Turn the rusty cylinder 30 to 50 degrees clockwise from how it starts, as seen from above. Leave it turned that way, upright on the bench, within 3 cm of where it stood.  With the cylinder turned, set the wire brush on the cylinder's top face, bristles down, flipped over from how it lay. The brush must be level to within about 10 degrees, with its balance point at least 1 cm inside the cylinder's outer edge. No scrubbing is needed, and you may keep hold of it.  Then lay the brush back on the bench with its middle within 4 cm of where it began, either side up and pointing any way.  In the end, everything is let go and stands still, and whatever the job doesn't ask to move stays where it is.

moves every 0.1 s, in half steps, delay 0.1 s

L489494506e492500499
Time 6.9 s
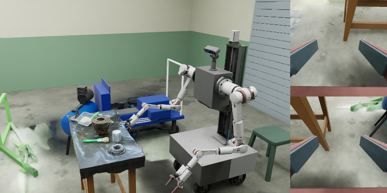C520 R438787786429565472464500593078e575748844 L531803603434570472463502593079e667750653 E500532

L462482526507500503500e469500497
L422460553515500506500e438500493
L385434580517502506500e406494489
L359404604521506508500e379486485
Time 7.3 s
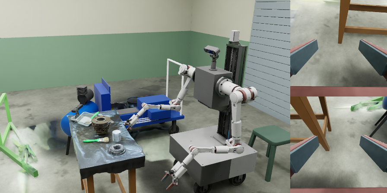C520 R438787785429565472464500593078e575748844 L516796614431570479464493593079e655749651 E500532

L344374626521508508500e356472483
L342346640519510505500e341456483
L353324651516512504500e334438485
L372306652507512503500e333418487
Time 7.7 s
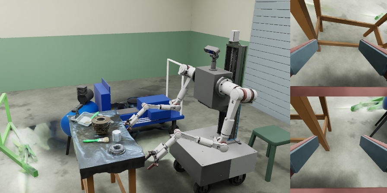C520 R438787785429565472464500593078e575748844 L484766644429570495471477593079e624740648 E500532

L396296651501512503500e338400491
L424294640495510502500e350384495
L449298626489508502500e363370500
L471310607483504504500e383364504
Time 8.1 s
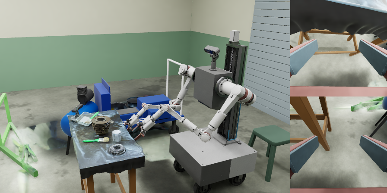C520 R438787785429565472464500593078e575748844 L467724675429570499479480596079e593717647 E500532

L491326584479500505500e402364509
L502346565479496505500e421370514
L509366549478494507500e438382515
L513392533480494507500e458404514
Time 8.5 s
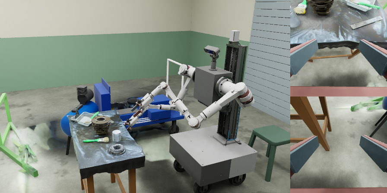C520 R438787785429565472464500593078e575748844 L467696689428568488477493597079e575694648 E500532

L514422520487494506500e474430511
L509454510494496504500e486460508
L503480503e494486504
L501496498
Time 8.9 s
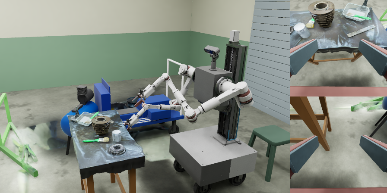C520 R438787786429565472464500593078e575748844 L469682693426564481475500597079e570680650 E500532

hold
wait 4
R500496496500498500500e497500497
R496488483503494497500e484496487
R493476469507486494500e469492475
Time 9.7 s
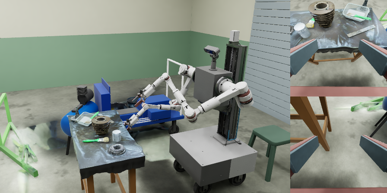C520 R438786784430566472462500592078e572748842 L469682693426564480475500597079e570680650 E500532

R491458451508478495500e456488464
R495442436509472493500e445482455
R500426423511466494500e433474446
R506410412510458495500e426466441
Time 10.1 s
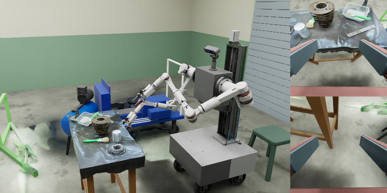C520 R438777774440572465445495584078e563745835 L469682694426564480475500597079e570680650 E500532

R517394406510450495500e422458435
R528380406511444498500e419448432
R541368406508440501500e423442434
R552360415507436505500e426436435
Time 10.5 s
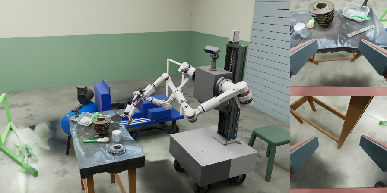C520 R446751751463578450413490549078e546733820 L469682694426564480475500597079e570680650 E500532

R563358426505434508500e434432438
R571362438505434510500e440430440
R574370454505438510500e448428446
R572380468502442511500e454432452
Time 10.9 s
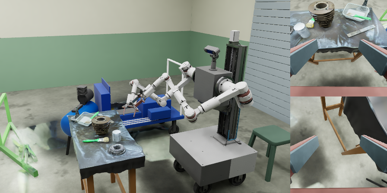C520 R462723738487579441401483499078e533719808 L469682694426564480475500597079e570680650 E500532

R566396478502448511500e464440460
R554416487502458511500e471448469
R542438492501470509500e481462478
R522464498500484504500e490478487
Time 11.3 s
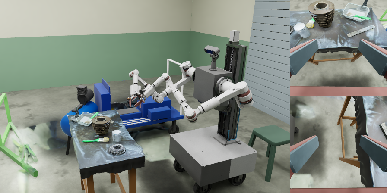C520 R475705735501580440409476467078e526709801 L469682694426564480475500597079e570680650 E500532

R507488498499494502500e498492495
hold
hold
hold
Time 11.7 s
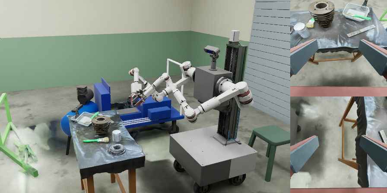C520 R476703735502580440410475465078e525707799 L469682694426564480475500597079e569680650 E500532

hold
B504497503
B508494507
B512492509
B515490510
B515489511
B515489511
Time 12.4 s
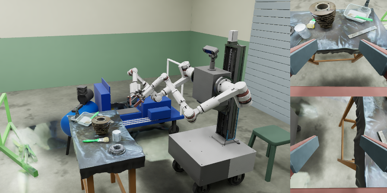C520 R472703733503580440410475463078e521707798 L467682691426564479473500596079e568680650 E500532

B515488511
B515488511
B516488511
B516489511
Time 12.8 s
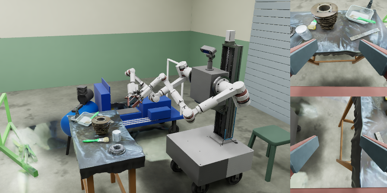C520 R469703731504580440411475462078e516707797 L464682689427564478471500596079e566680649 E500532

B516489511
B515489511
B515489511
B515488512
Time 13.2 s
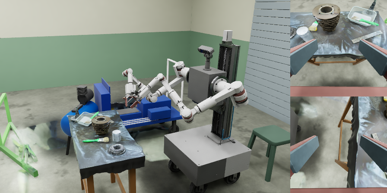C520 R465703728505580440412475460078e511707795 L461682686427564476469500595079e563680649 E500532

B515488512
B515488512
B515489511
B515489511
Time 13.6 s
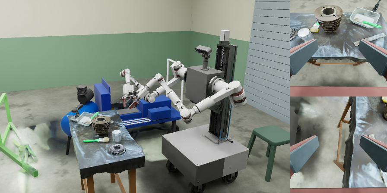C520 R460703725507580440413475457078e505707793 L457682683428564474467500594079e561680648 E500532

B515489511
B515489511
B516488511
B516488511
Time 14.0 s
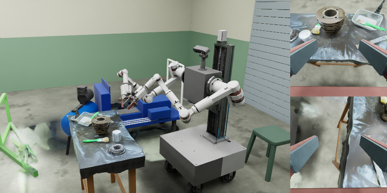C520 R457703723508580440414475456078e500707792 L455682681428564473465500594079e559680648 E500532

B516488511
B515488512
B515489512
B515489511
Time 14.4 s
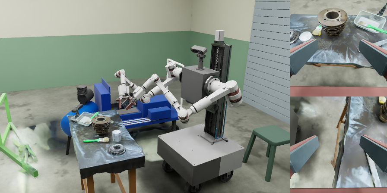C520 R453703720509580440415475454078e494707790 L452682678429564472463500593079e556680647 E500532

B515489511
B515489511
B515488511
B515488512
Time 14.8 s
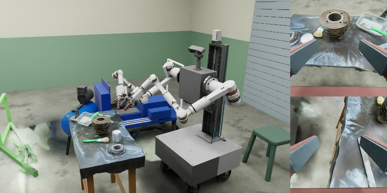C520 R449703717510580440416475452078e489707788 L449682675430564470461500592079e554680646 E500532

B515488512
B515489511
B515489511
B515489511
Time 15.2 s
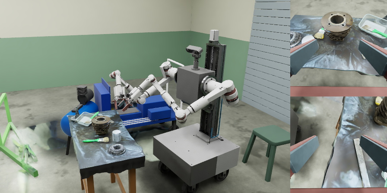C520 R445703713512580441417475450078e483707785 L446682671430564468459500591079e552680646 E500532

B515489511
B515488511
B515488511
B515488511
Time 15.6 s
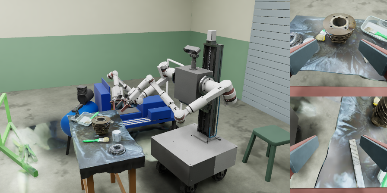C520 R441703710513580441418475448078e478707783 L443682668431564467457500590079e550680645 E500532

B515488511
B515489511
B515489512
B515489512
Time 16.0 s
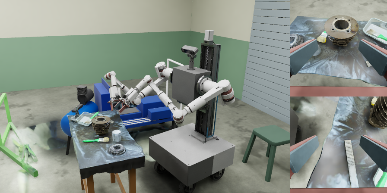C520 R438703707514580441419475447078e473707781 L440682665432564465455500589079e547680644 E500532

B515489511
B515488511
B515488511
B515488511
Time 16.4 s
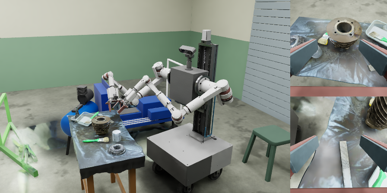C520 R434703704516580442420475445078e468707778 L438682662432564464453500588079e545680643 E500532

B515488511
B515489511
B515489512
B515489512
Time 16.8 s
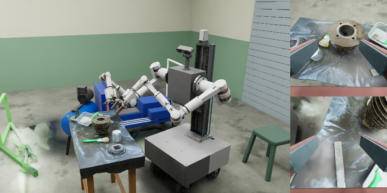C520 R431703701517580442421475443078e463707776 L435682659433564463451500587079e543680642 E500532

B515489511
B515488511
B515488511
B511491508
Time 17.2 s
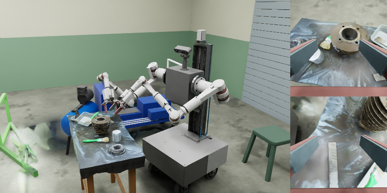C520 R427703697518580442423475441078e458707773 L433682655434564461449500586079e541680641 E500532

B507494505
hold
hold
hold
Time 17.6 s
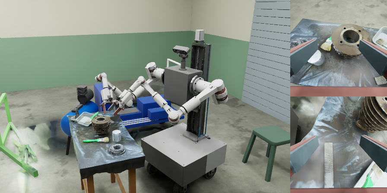C520 R426703696519580442423475441078e456707771 L432682654434564460449500586079e540679641 E500532

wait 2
L483504489501500496500e494488505
L444514465503500490500e486466512
L425520447507498488500e481452515
L446516456507498490500e486462512
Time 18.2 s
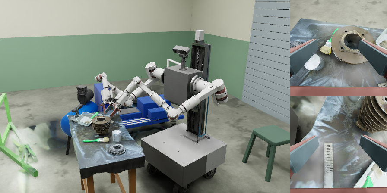C520 R426703696519580442423475441078e456707771 L422685647439569462448501585079e538676642 E500532

L479504481e495484504
L496500495
hold
hold
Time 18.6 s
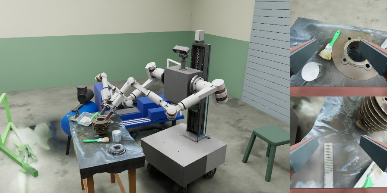C520 R426703696519580442423475441078e456707771 L419686644440571462447501585079e537673643 E500532

hold
L499522502e504516498
L496566502e512542497
L498574503e514546498
L502540501e508526499
L502510501
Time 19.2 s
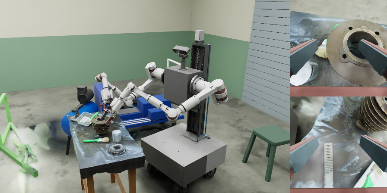C520 R426703696519580442423475441078e456707771 L419697646441571463448501585079e538678644 E500532

L500500500
hold
hold
R500500500500500500470 L500500500500500500460
R500500500500500500470 L500500500500500500460
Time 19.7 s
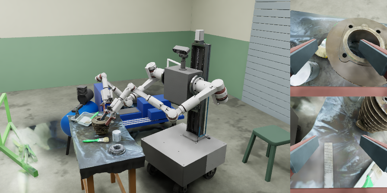C520 R426703696519580442423475441070e456707771 L419697646440571463448501585069e538678644 E500532

R500500500500500500478 L500498500500500500460
L500500500500500500460
L500500500498502499460
L500500500500502500460
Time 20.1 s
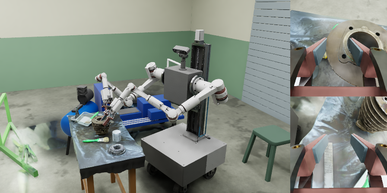C520 R426703696519580442423475441047e456707771 L418696645440571463447499585044e539679643 E500532

L500500500500502500460
L494500498498516499490
L490500497500528500490
L495500494500518500490
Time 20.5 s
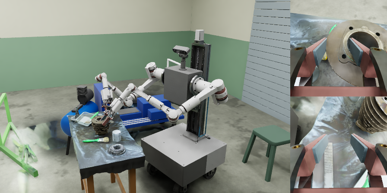C520 R426703696519580442423475441047e456707771 L417696646436571470457500590044e540679641 E500532

L495500496500516500490
L491500498500524500490e515514484
L492500494500522500490e513514487
L492502497500518500490
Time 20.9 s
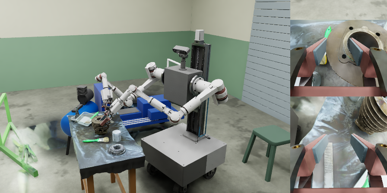C520 R426703696519580442423475441047e456707771 L415696646432571480472499596044e542681636 E500532

L494500498500518500490
L494498498500520500490
L495498496500514500490
L495500496500514500490
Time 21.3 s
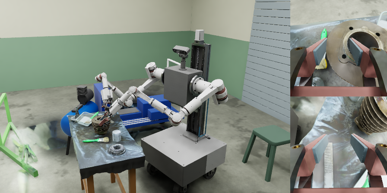C520 R426703696519580442423475441047e456707771 L414696646430571490485499599044e544681633 E500532

L493500500500518500490
L492500497500518500490
L494500498502514501490
L494498498502514501490
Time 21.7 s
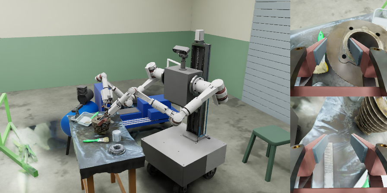C520 R426703696519580442423475441047e456707771 L412696646429571498497499600044e545680631 E500532

L493500500500518500490
L494500498500518500490
L494498498500514500490
L497498498500506500490
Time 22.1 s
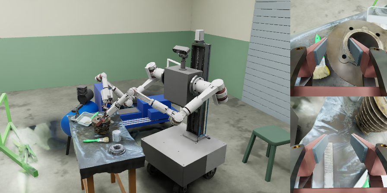C520 R426703696519580442423475441047e456707771 L411696647430571508511499599044e546678630 E500532

hold
hold
hold
L501498498500500500519
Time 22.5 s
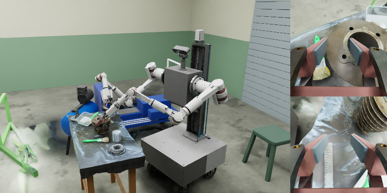C520 R426703696519580442423475441047e456707771 L411696647430571509511499599043e546677629 E500532

L501498498500500500519
L498490499500500500517
L500480500502498501505
L500474500
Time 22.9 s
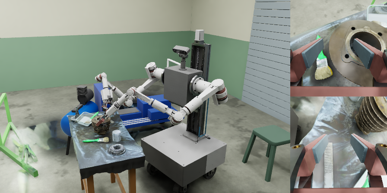C520 R426703696519580442423475441047e456707771 L411695645430571508512501599061e545676629 E500532

L500472500
L500470500
L499470502e490488510
L499478502e491494511
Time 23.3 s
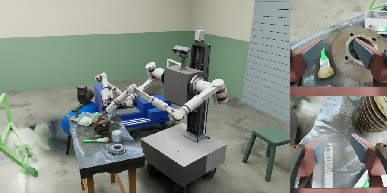C520 R426703696519580442423475441047e456707771 L411689645430571508512501599061e545674629 E500532

L500490503
hold
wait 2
R500522507508498496500e491500508
R498568529525496484500e471498528
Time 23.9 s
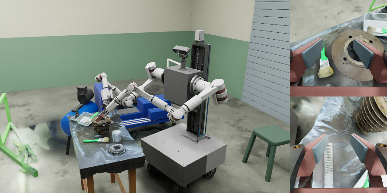C520 R427705696521581444424477439047e454707773 L411688645430571508512501599061e544673630 E500532

R495600549537496475500e457498543
R490582545530498480500e465498536
R492534524513500493500e485498516
R498506506
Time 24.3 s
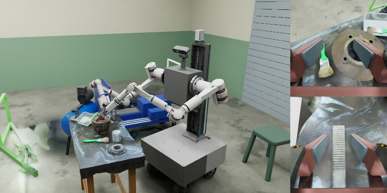C520 R426720704533586461423500436047e449707778 L411688645430571508512501599061e544673630 E500532

hold
hold
hold
R500500500500500500460
R500500500500500500460
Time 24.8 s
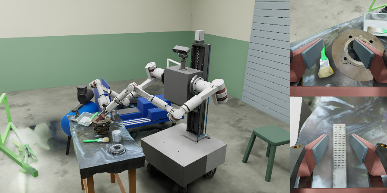C520 R426720704532586461423500436036e449707778 L411688645430571508512501599061e544673630 E500532

R500500500500500500464
R500500500500500500475
R500500500500500500475
R500502500500500500475
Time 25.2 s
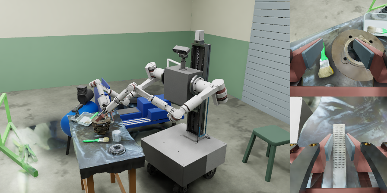C520 R426719704532586461423500436026e449707778 L411688645430571508512501599061e544673630 E500532

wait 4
R503494492497502498490e502500497
R513472470487508490490e511502489
R524442443472516481490e525506481
R532410426460524470490e535512474
R530382425452530458490e544514469
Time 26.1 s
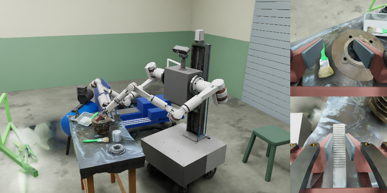C520 R430707693538572442416500446025e454708774 L411688645430571508512501599061e544673630 E500532

R518356433446534446490e552514465
R503344454443534436490e559512462
R478342483444534429490e562512465
R453354515447532421490e563512468
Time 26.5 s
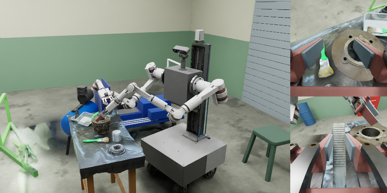C520 R430673683539520410409524466025e465710767 L411688645430571508512501599061e544673630 E500532

R434374543448528420490e562510469
R423406564453522423490e558508474
R417438575458518430490e553506477
R426466574464514442490e546506483
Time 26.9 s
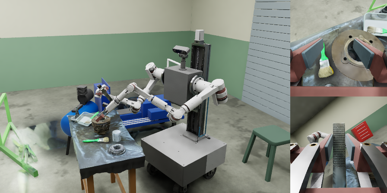C520 R413651695518468407429561465025e477712762 L411688645430571508512501599061e544673630 E500532

R444486560473510456490e534504488
R466496537485506473490e520502493
R487500513495502491490e507500498
hold
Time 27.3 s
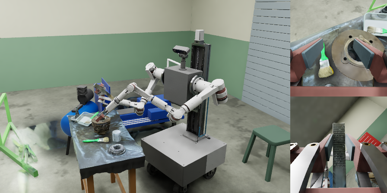C520 R405649704505454412441570460025e482713760 L411688645430571508512501599061e544673630 E500532

hold
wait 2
L502494514506504502500e502504497
L511476551521510509500e513524490
L529450588537518518500e526548482
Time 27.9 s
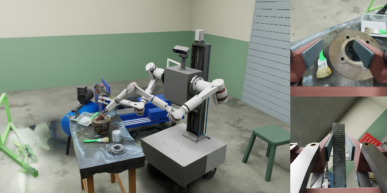C520 R405649704505453412442570460026e482713760 L412685651428568515515494599061e546677629 E500532

L553422609549526525500e539564475
L578400608554530529500e548572474
L598386593551528529500e553572477
L606388572543524526500e550564481
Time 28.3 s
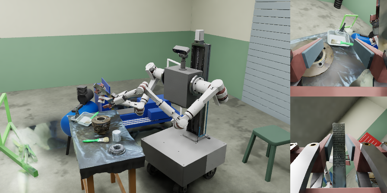C520 R405649704505453412442570460026e482713760 L425667672424543549537466587061e553687625 E500532

L596410549531520522500e541550486
L563446526517512513500e526530492
L524482508506504505500e510512497
L504498501
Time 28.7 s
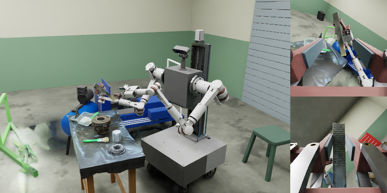C520 R405649704505453412442570460026e482713760 L442650682427521565552456573061e561697622 E500532

hold
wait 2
L496506512504502501500e501512508
L491520541517508508500e505544529
L486534570531510516500e515582559
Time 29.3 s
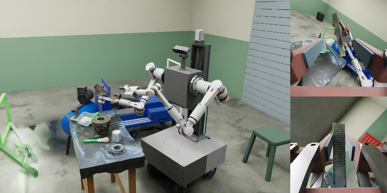C520 R405649704505453412442570460026e482713760 L442651684427517567554454570061e562700625 E500532

L483546585544508519500e524608587
L482552579551502519500e535618608
L480556558555492517500e547616622
L480560533554484511500e555600625
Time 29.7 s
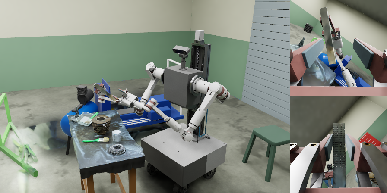C520 R405649704505453412442570460026e482713760 L437659699429482568564443552061e568721643 E500532

L480566513550478503500e557580617
L484560501538478499500e548556592
L493540500521488499500e529530558
L499518502507496498500e510510523
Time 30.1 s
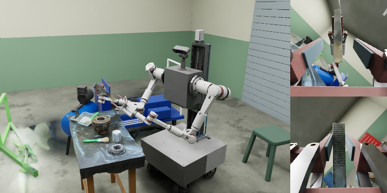C520 R405649704505453412442570460026e482713760 L433672702421460547559430540061e578737664 E500532

hold
hold
hold
hold
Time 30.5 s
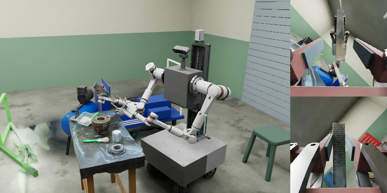C520 R405649704505453412442570460026e482713760 L433672701421460546559430541061e577737665 E500532

L490496513496504499500e485490493
L473490535490512497500e460470474
L472488536488512496500e456466469
L487492517494506498500e479482484
L498498503
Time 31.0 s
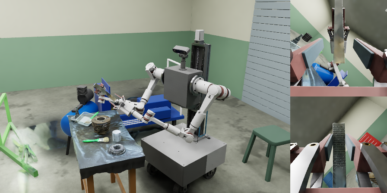C520 R405649704505453412442570460026e482713760 L429671707423465554560431541061e573733662 E500532

hold
hold
hold
L500500500500500500460
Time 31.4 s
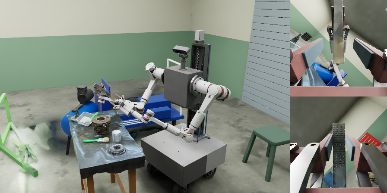C520 R405649704505453412442570460026e482713760 L429671707423465554560431540061e572733662 E500532

L500500500500500500460
L500498500500500500460
L500500500500500500469
L500500500500500500484
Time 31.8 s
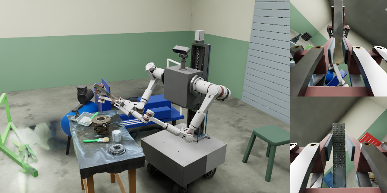C520 R405649704505453412442570460026e482713760 L429671707423465554560431540002e572733662 E500532

hold
hold
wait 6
L500500500500500500540
L500500500500500500540
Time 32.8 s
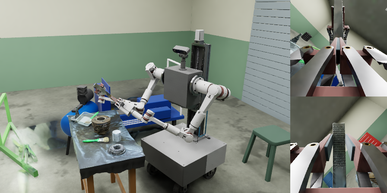C520 R405649704505453412442570460026e482713760 L429671707423465554560431541008e572733662 E500532

L500500500500500500540
L500500500500500500520
L500500500500500500507
hold
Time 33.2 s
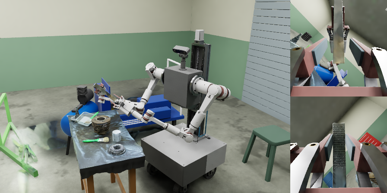C520 R405649704505453412442570460026e482713760 L429671707423465554560431541047e572733663 E500532

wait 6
L494500508502496501500e499504517
L484498521508488503500e502512550
L486498522510488503500e503512555
L496500515507496500500e502506530
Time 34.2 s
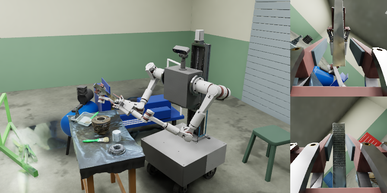C520 R405649704505453412442570460026e482713760 L427670711421461548559430541047e572734668 E500532

L499500504
hold
hold
hold
L500502500499500502460
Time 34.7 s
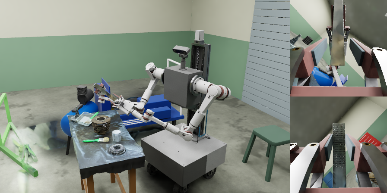C520 R405649704505453412442570460026e482713760 L427670711421461547559430540047e572735671 E500532

L502500501499500502460
L500500500501500498465
L500500500500500500476
L500500500500500500476
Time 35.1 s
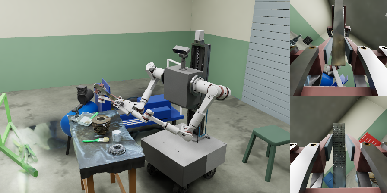C520 R405649704505453412442570460026e482713760 L426671711421461547558430541025e572735671 E500532

L500500500500500500476
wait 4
R500500500500500500535
R500498500500500500535
R500498500500500500530e496516515
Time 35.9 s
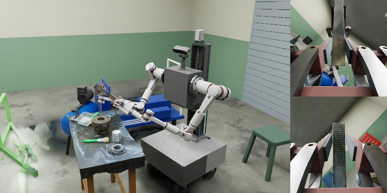C520 R405649704505453412442570460048e482713760 L427671711421461547558430541025e572735671 E500532

R500500500500500500512e495516516
R500504500
hold
hold
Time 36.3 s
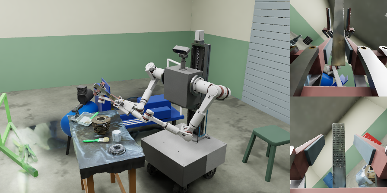C520 R405649704505453412442571460059e482715762 L427671711421461547558430541025e572735671 E500532

R496518532e493514515
R491556604e482532539
R491584655e478544558
R495568628e482536549
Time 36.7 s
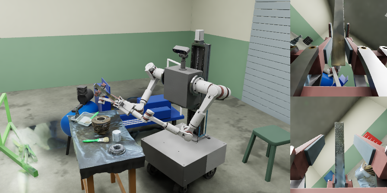C520 R405659722506453412442570458059e480718766 L427671710421461547558430541025e572735671 E500532

R494528554e493516522
R497506510
hold
hold
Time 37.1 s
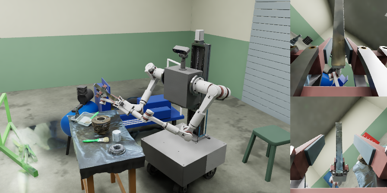C520 R404663730505453412441570460059e478722771 L426671711421461547559430541025e571734669 E500532

hold
L500502503494502501490e496496492
L495504509482506501490e484484472
L492512514464512500490e469468446
L491520505450516499490e457450424
L488528486440518497490e450432411
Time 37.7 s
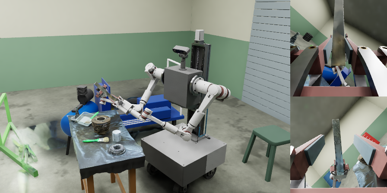C520 R404663730505453412441570459059e478722771 L426673714425471560562439549025e567729662 E500532

L489536459432516493490e447416404
L490538424427512490490e450402401
L493530391430508486490e456390403
L499514370437504484490e466388413
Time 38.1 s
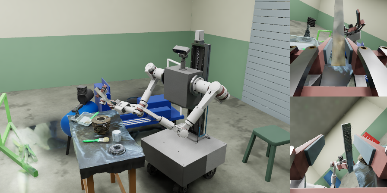C520 R404663730505453412441570459059e478722771 L424683700434518573566468568025e557709641 E500532

L506498361444500485490e474392425
L511486370454496485490e483406439
L513482394467494487490e490426457
L509484436482496494490e497456475
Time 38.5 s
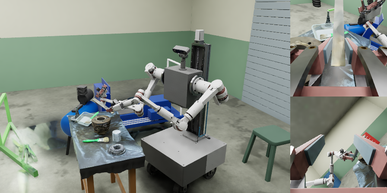C520 R404663730505453412441570459059e478722771 L427683673437550559562487577025e552691628 E500532

L503490477493498500490e499484492
L499498494
hold
hold
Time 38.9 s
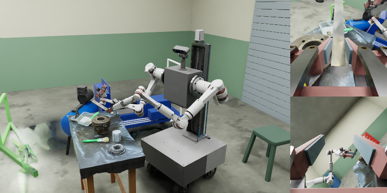C520 R404663730505453412441570459059e478722771 L427682669436552557561489578025e552684624 E500532

hold
L506506456486498492490e496472489
L521510367460490480490e493424470
L525498350457488480490e496416466
L512490426482494491490e497456485
L501496486
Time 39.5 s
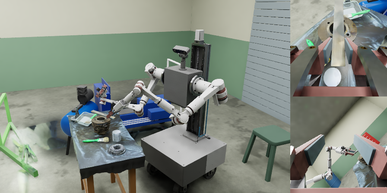C520 R404663730505453412442570459059e478722771 L431683646441571539555500583025e552675621 E500532

hold
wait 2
L500506500
L500510500
L502512501
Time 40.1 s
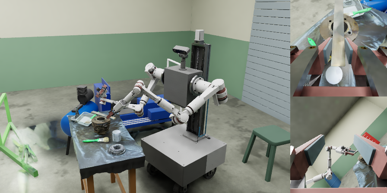C520 R404663730505453412442570459059e478722771 L431684646441571539555500583025e552674621 E500532

L500510500
L500510500e493516515
L500510500e492518517
L499508502
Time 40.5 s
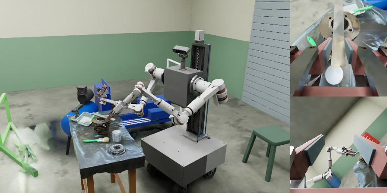C520 R404663730505453412442570459059e478722771 L431687646442571539555500583025e551677622 E500532

L500508500
L500508500
L500508500
L500508500
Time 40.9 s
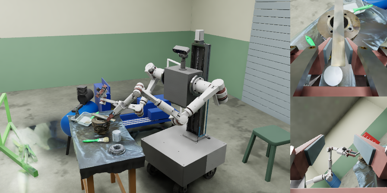C520 R404663730505453412442570459059e478722771 L431688646442571539555499583025e551678623 E500532

L500508500
L500508500e496512512
L500508500e495512514
L500506503
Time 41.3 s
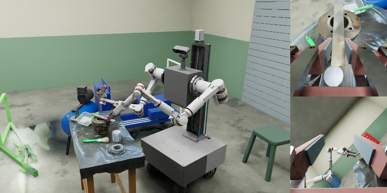C520 R404663730505453412442570459059e478722771 L431689646441570539555500583025e551680624 E500532

L500506500
L500506500
L500504500
hold
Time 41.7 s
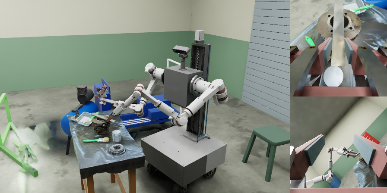C520 R404663730505453412442570459059e478722771 L431689646441570539555500583025e550680625 E500532

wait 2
L498480519e492490507
L494442551e477470517
L493434558e475466519
L497464530e488482509
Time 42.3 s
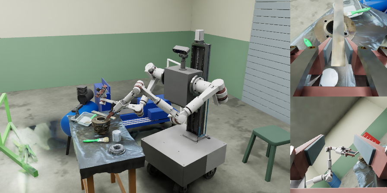C520 R404663730505453412442570459059e478722771 L430681654441571539555500583025e549678626 E500532

L499490507
hold
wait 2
L495506529500508500490e496496502
L489520603499526502490e487482510
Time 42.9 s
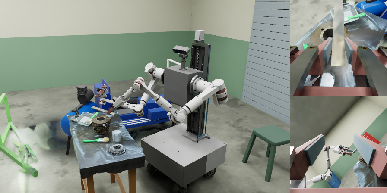C520 R404663730505453412442570459059e478722771 L430681657442571540557500582025e546675628 E500532

L489540668497542500490e479472517
L499556691498546499490e474464523
L508558663498536499490e478470521
L510544601498522499490e486482515
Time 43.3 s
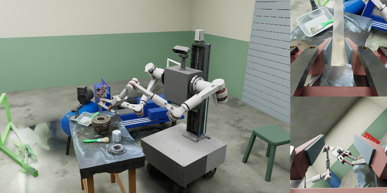C520 R404663730505453412442570459059e478722771 L429691694457571556579500561025e543670631 E500532

L505520536500508500490e495492506
L501504506
hold
hold
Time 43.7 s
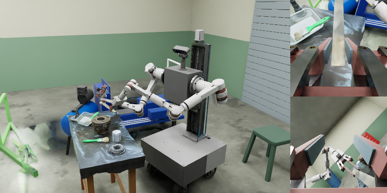C520 R404663730505453412442570459059e478722771 L430694700459571558582500558025e541670633 E500532

hold
L486542515e495516516
L468622541e490554543
L472638549e491564548
L492572527e495532526
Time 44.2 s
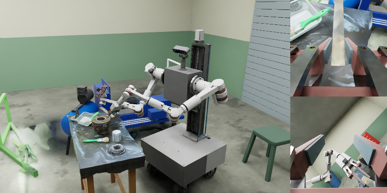C520 R404663730505453412442570459059e478722771 L425713705459571557581500558025e541675637 E500532

L499514507
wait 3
L502504501
L500506500
L500508500
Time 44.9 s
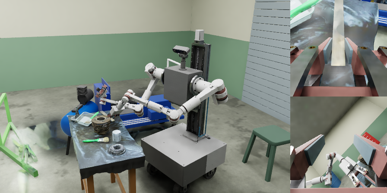C520 R404663730505453412442570459059e478722771 L425715706459571558582500558025e541679639 E500532

L500508500
L500508500e497514513
L500508500e499514514
L500508503
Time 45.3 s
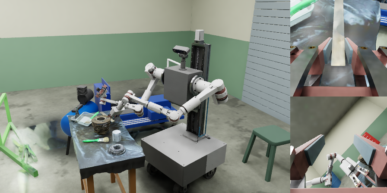C520 R404663730505453412442570459059e478722771 L425717706459571557581500558025e541680640 E500532

L502508501
L500506500
hold
hold
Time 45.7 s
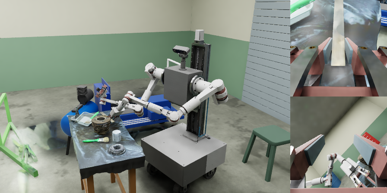C520 R404663730505453412442570459059e478722771 L425718706459570558581500558025e541681641 E500532

hold
hold
L500500500500500500515
L500498500500500500515
L500500500500500500513
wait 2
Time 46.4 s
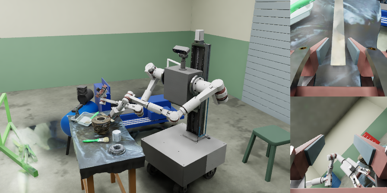C520 R404663730505453412442570459059e478722771 L425718706459570558581500558038e541680640 E500532

hold
L505456491e496478495
L517380475e493444480
L519364472e494438478
L507432485e496468492
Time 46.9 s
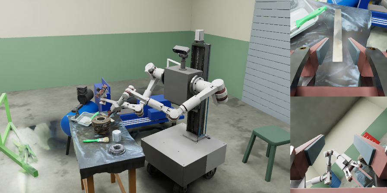C520 R404663730505453412442570459059e478722771 L427699703459570558582501557038e540676638 E500532

L501486496
hold
hold
hold
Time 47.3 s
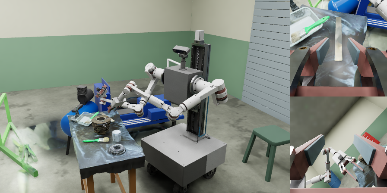C520 R404663730505453412442570459059e478722771 L428697702458570558582501558038e540673637 E500532

hold
hold
hold
hold
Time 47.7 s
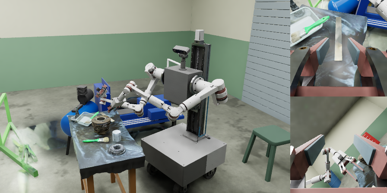C520 R404663730505453412442570459059e478722771 L428697702459570558582501558038e540673637 E500532

hold
hold
hold
hold
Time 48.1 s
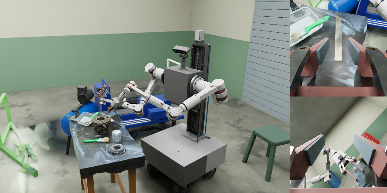C520 R404663730505453412442570459059e478722771 L428697702459570558582501558038e540673637 E500532

hold
hold
hold
hold
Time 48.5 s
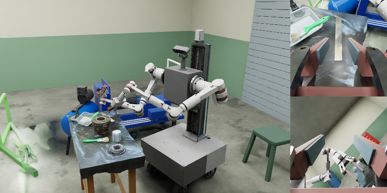C520 R404663730505453412442570459059e478722771 L428697702458570558582501558038e540673637 E500532

done
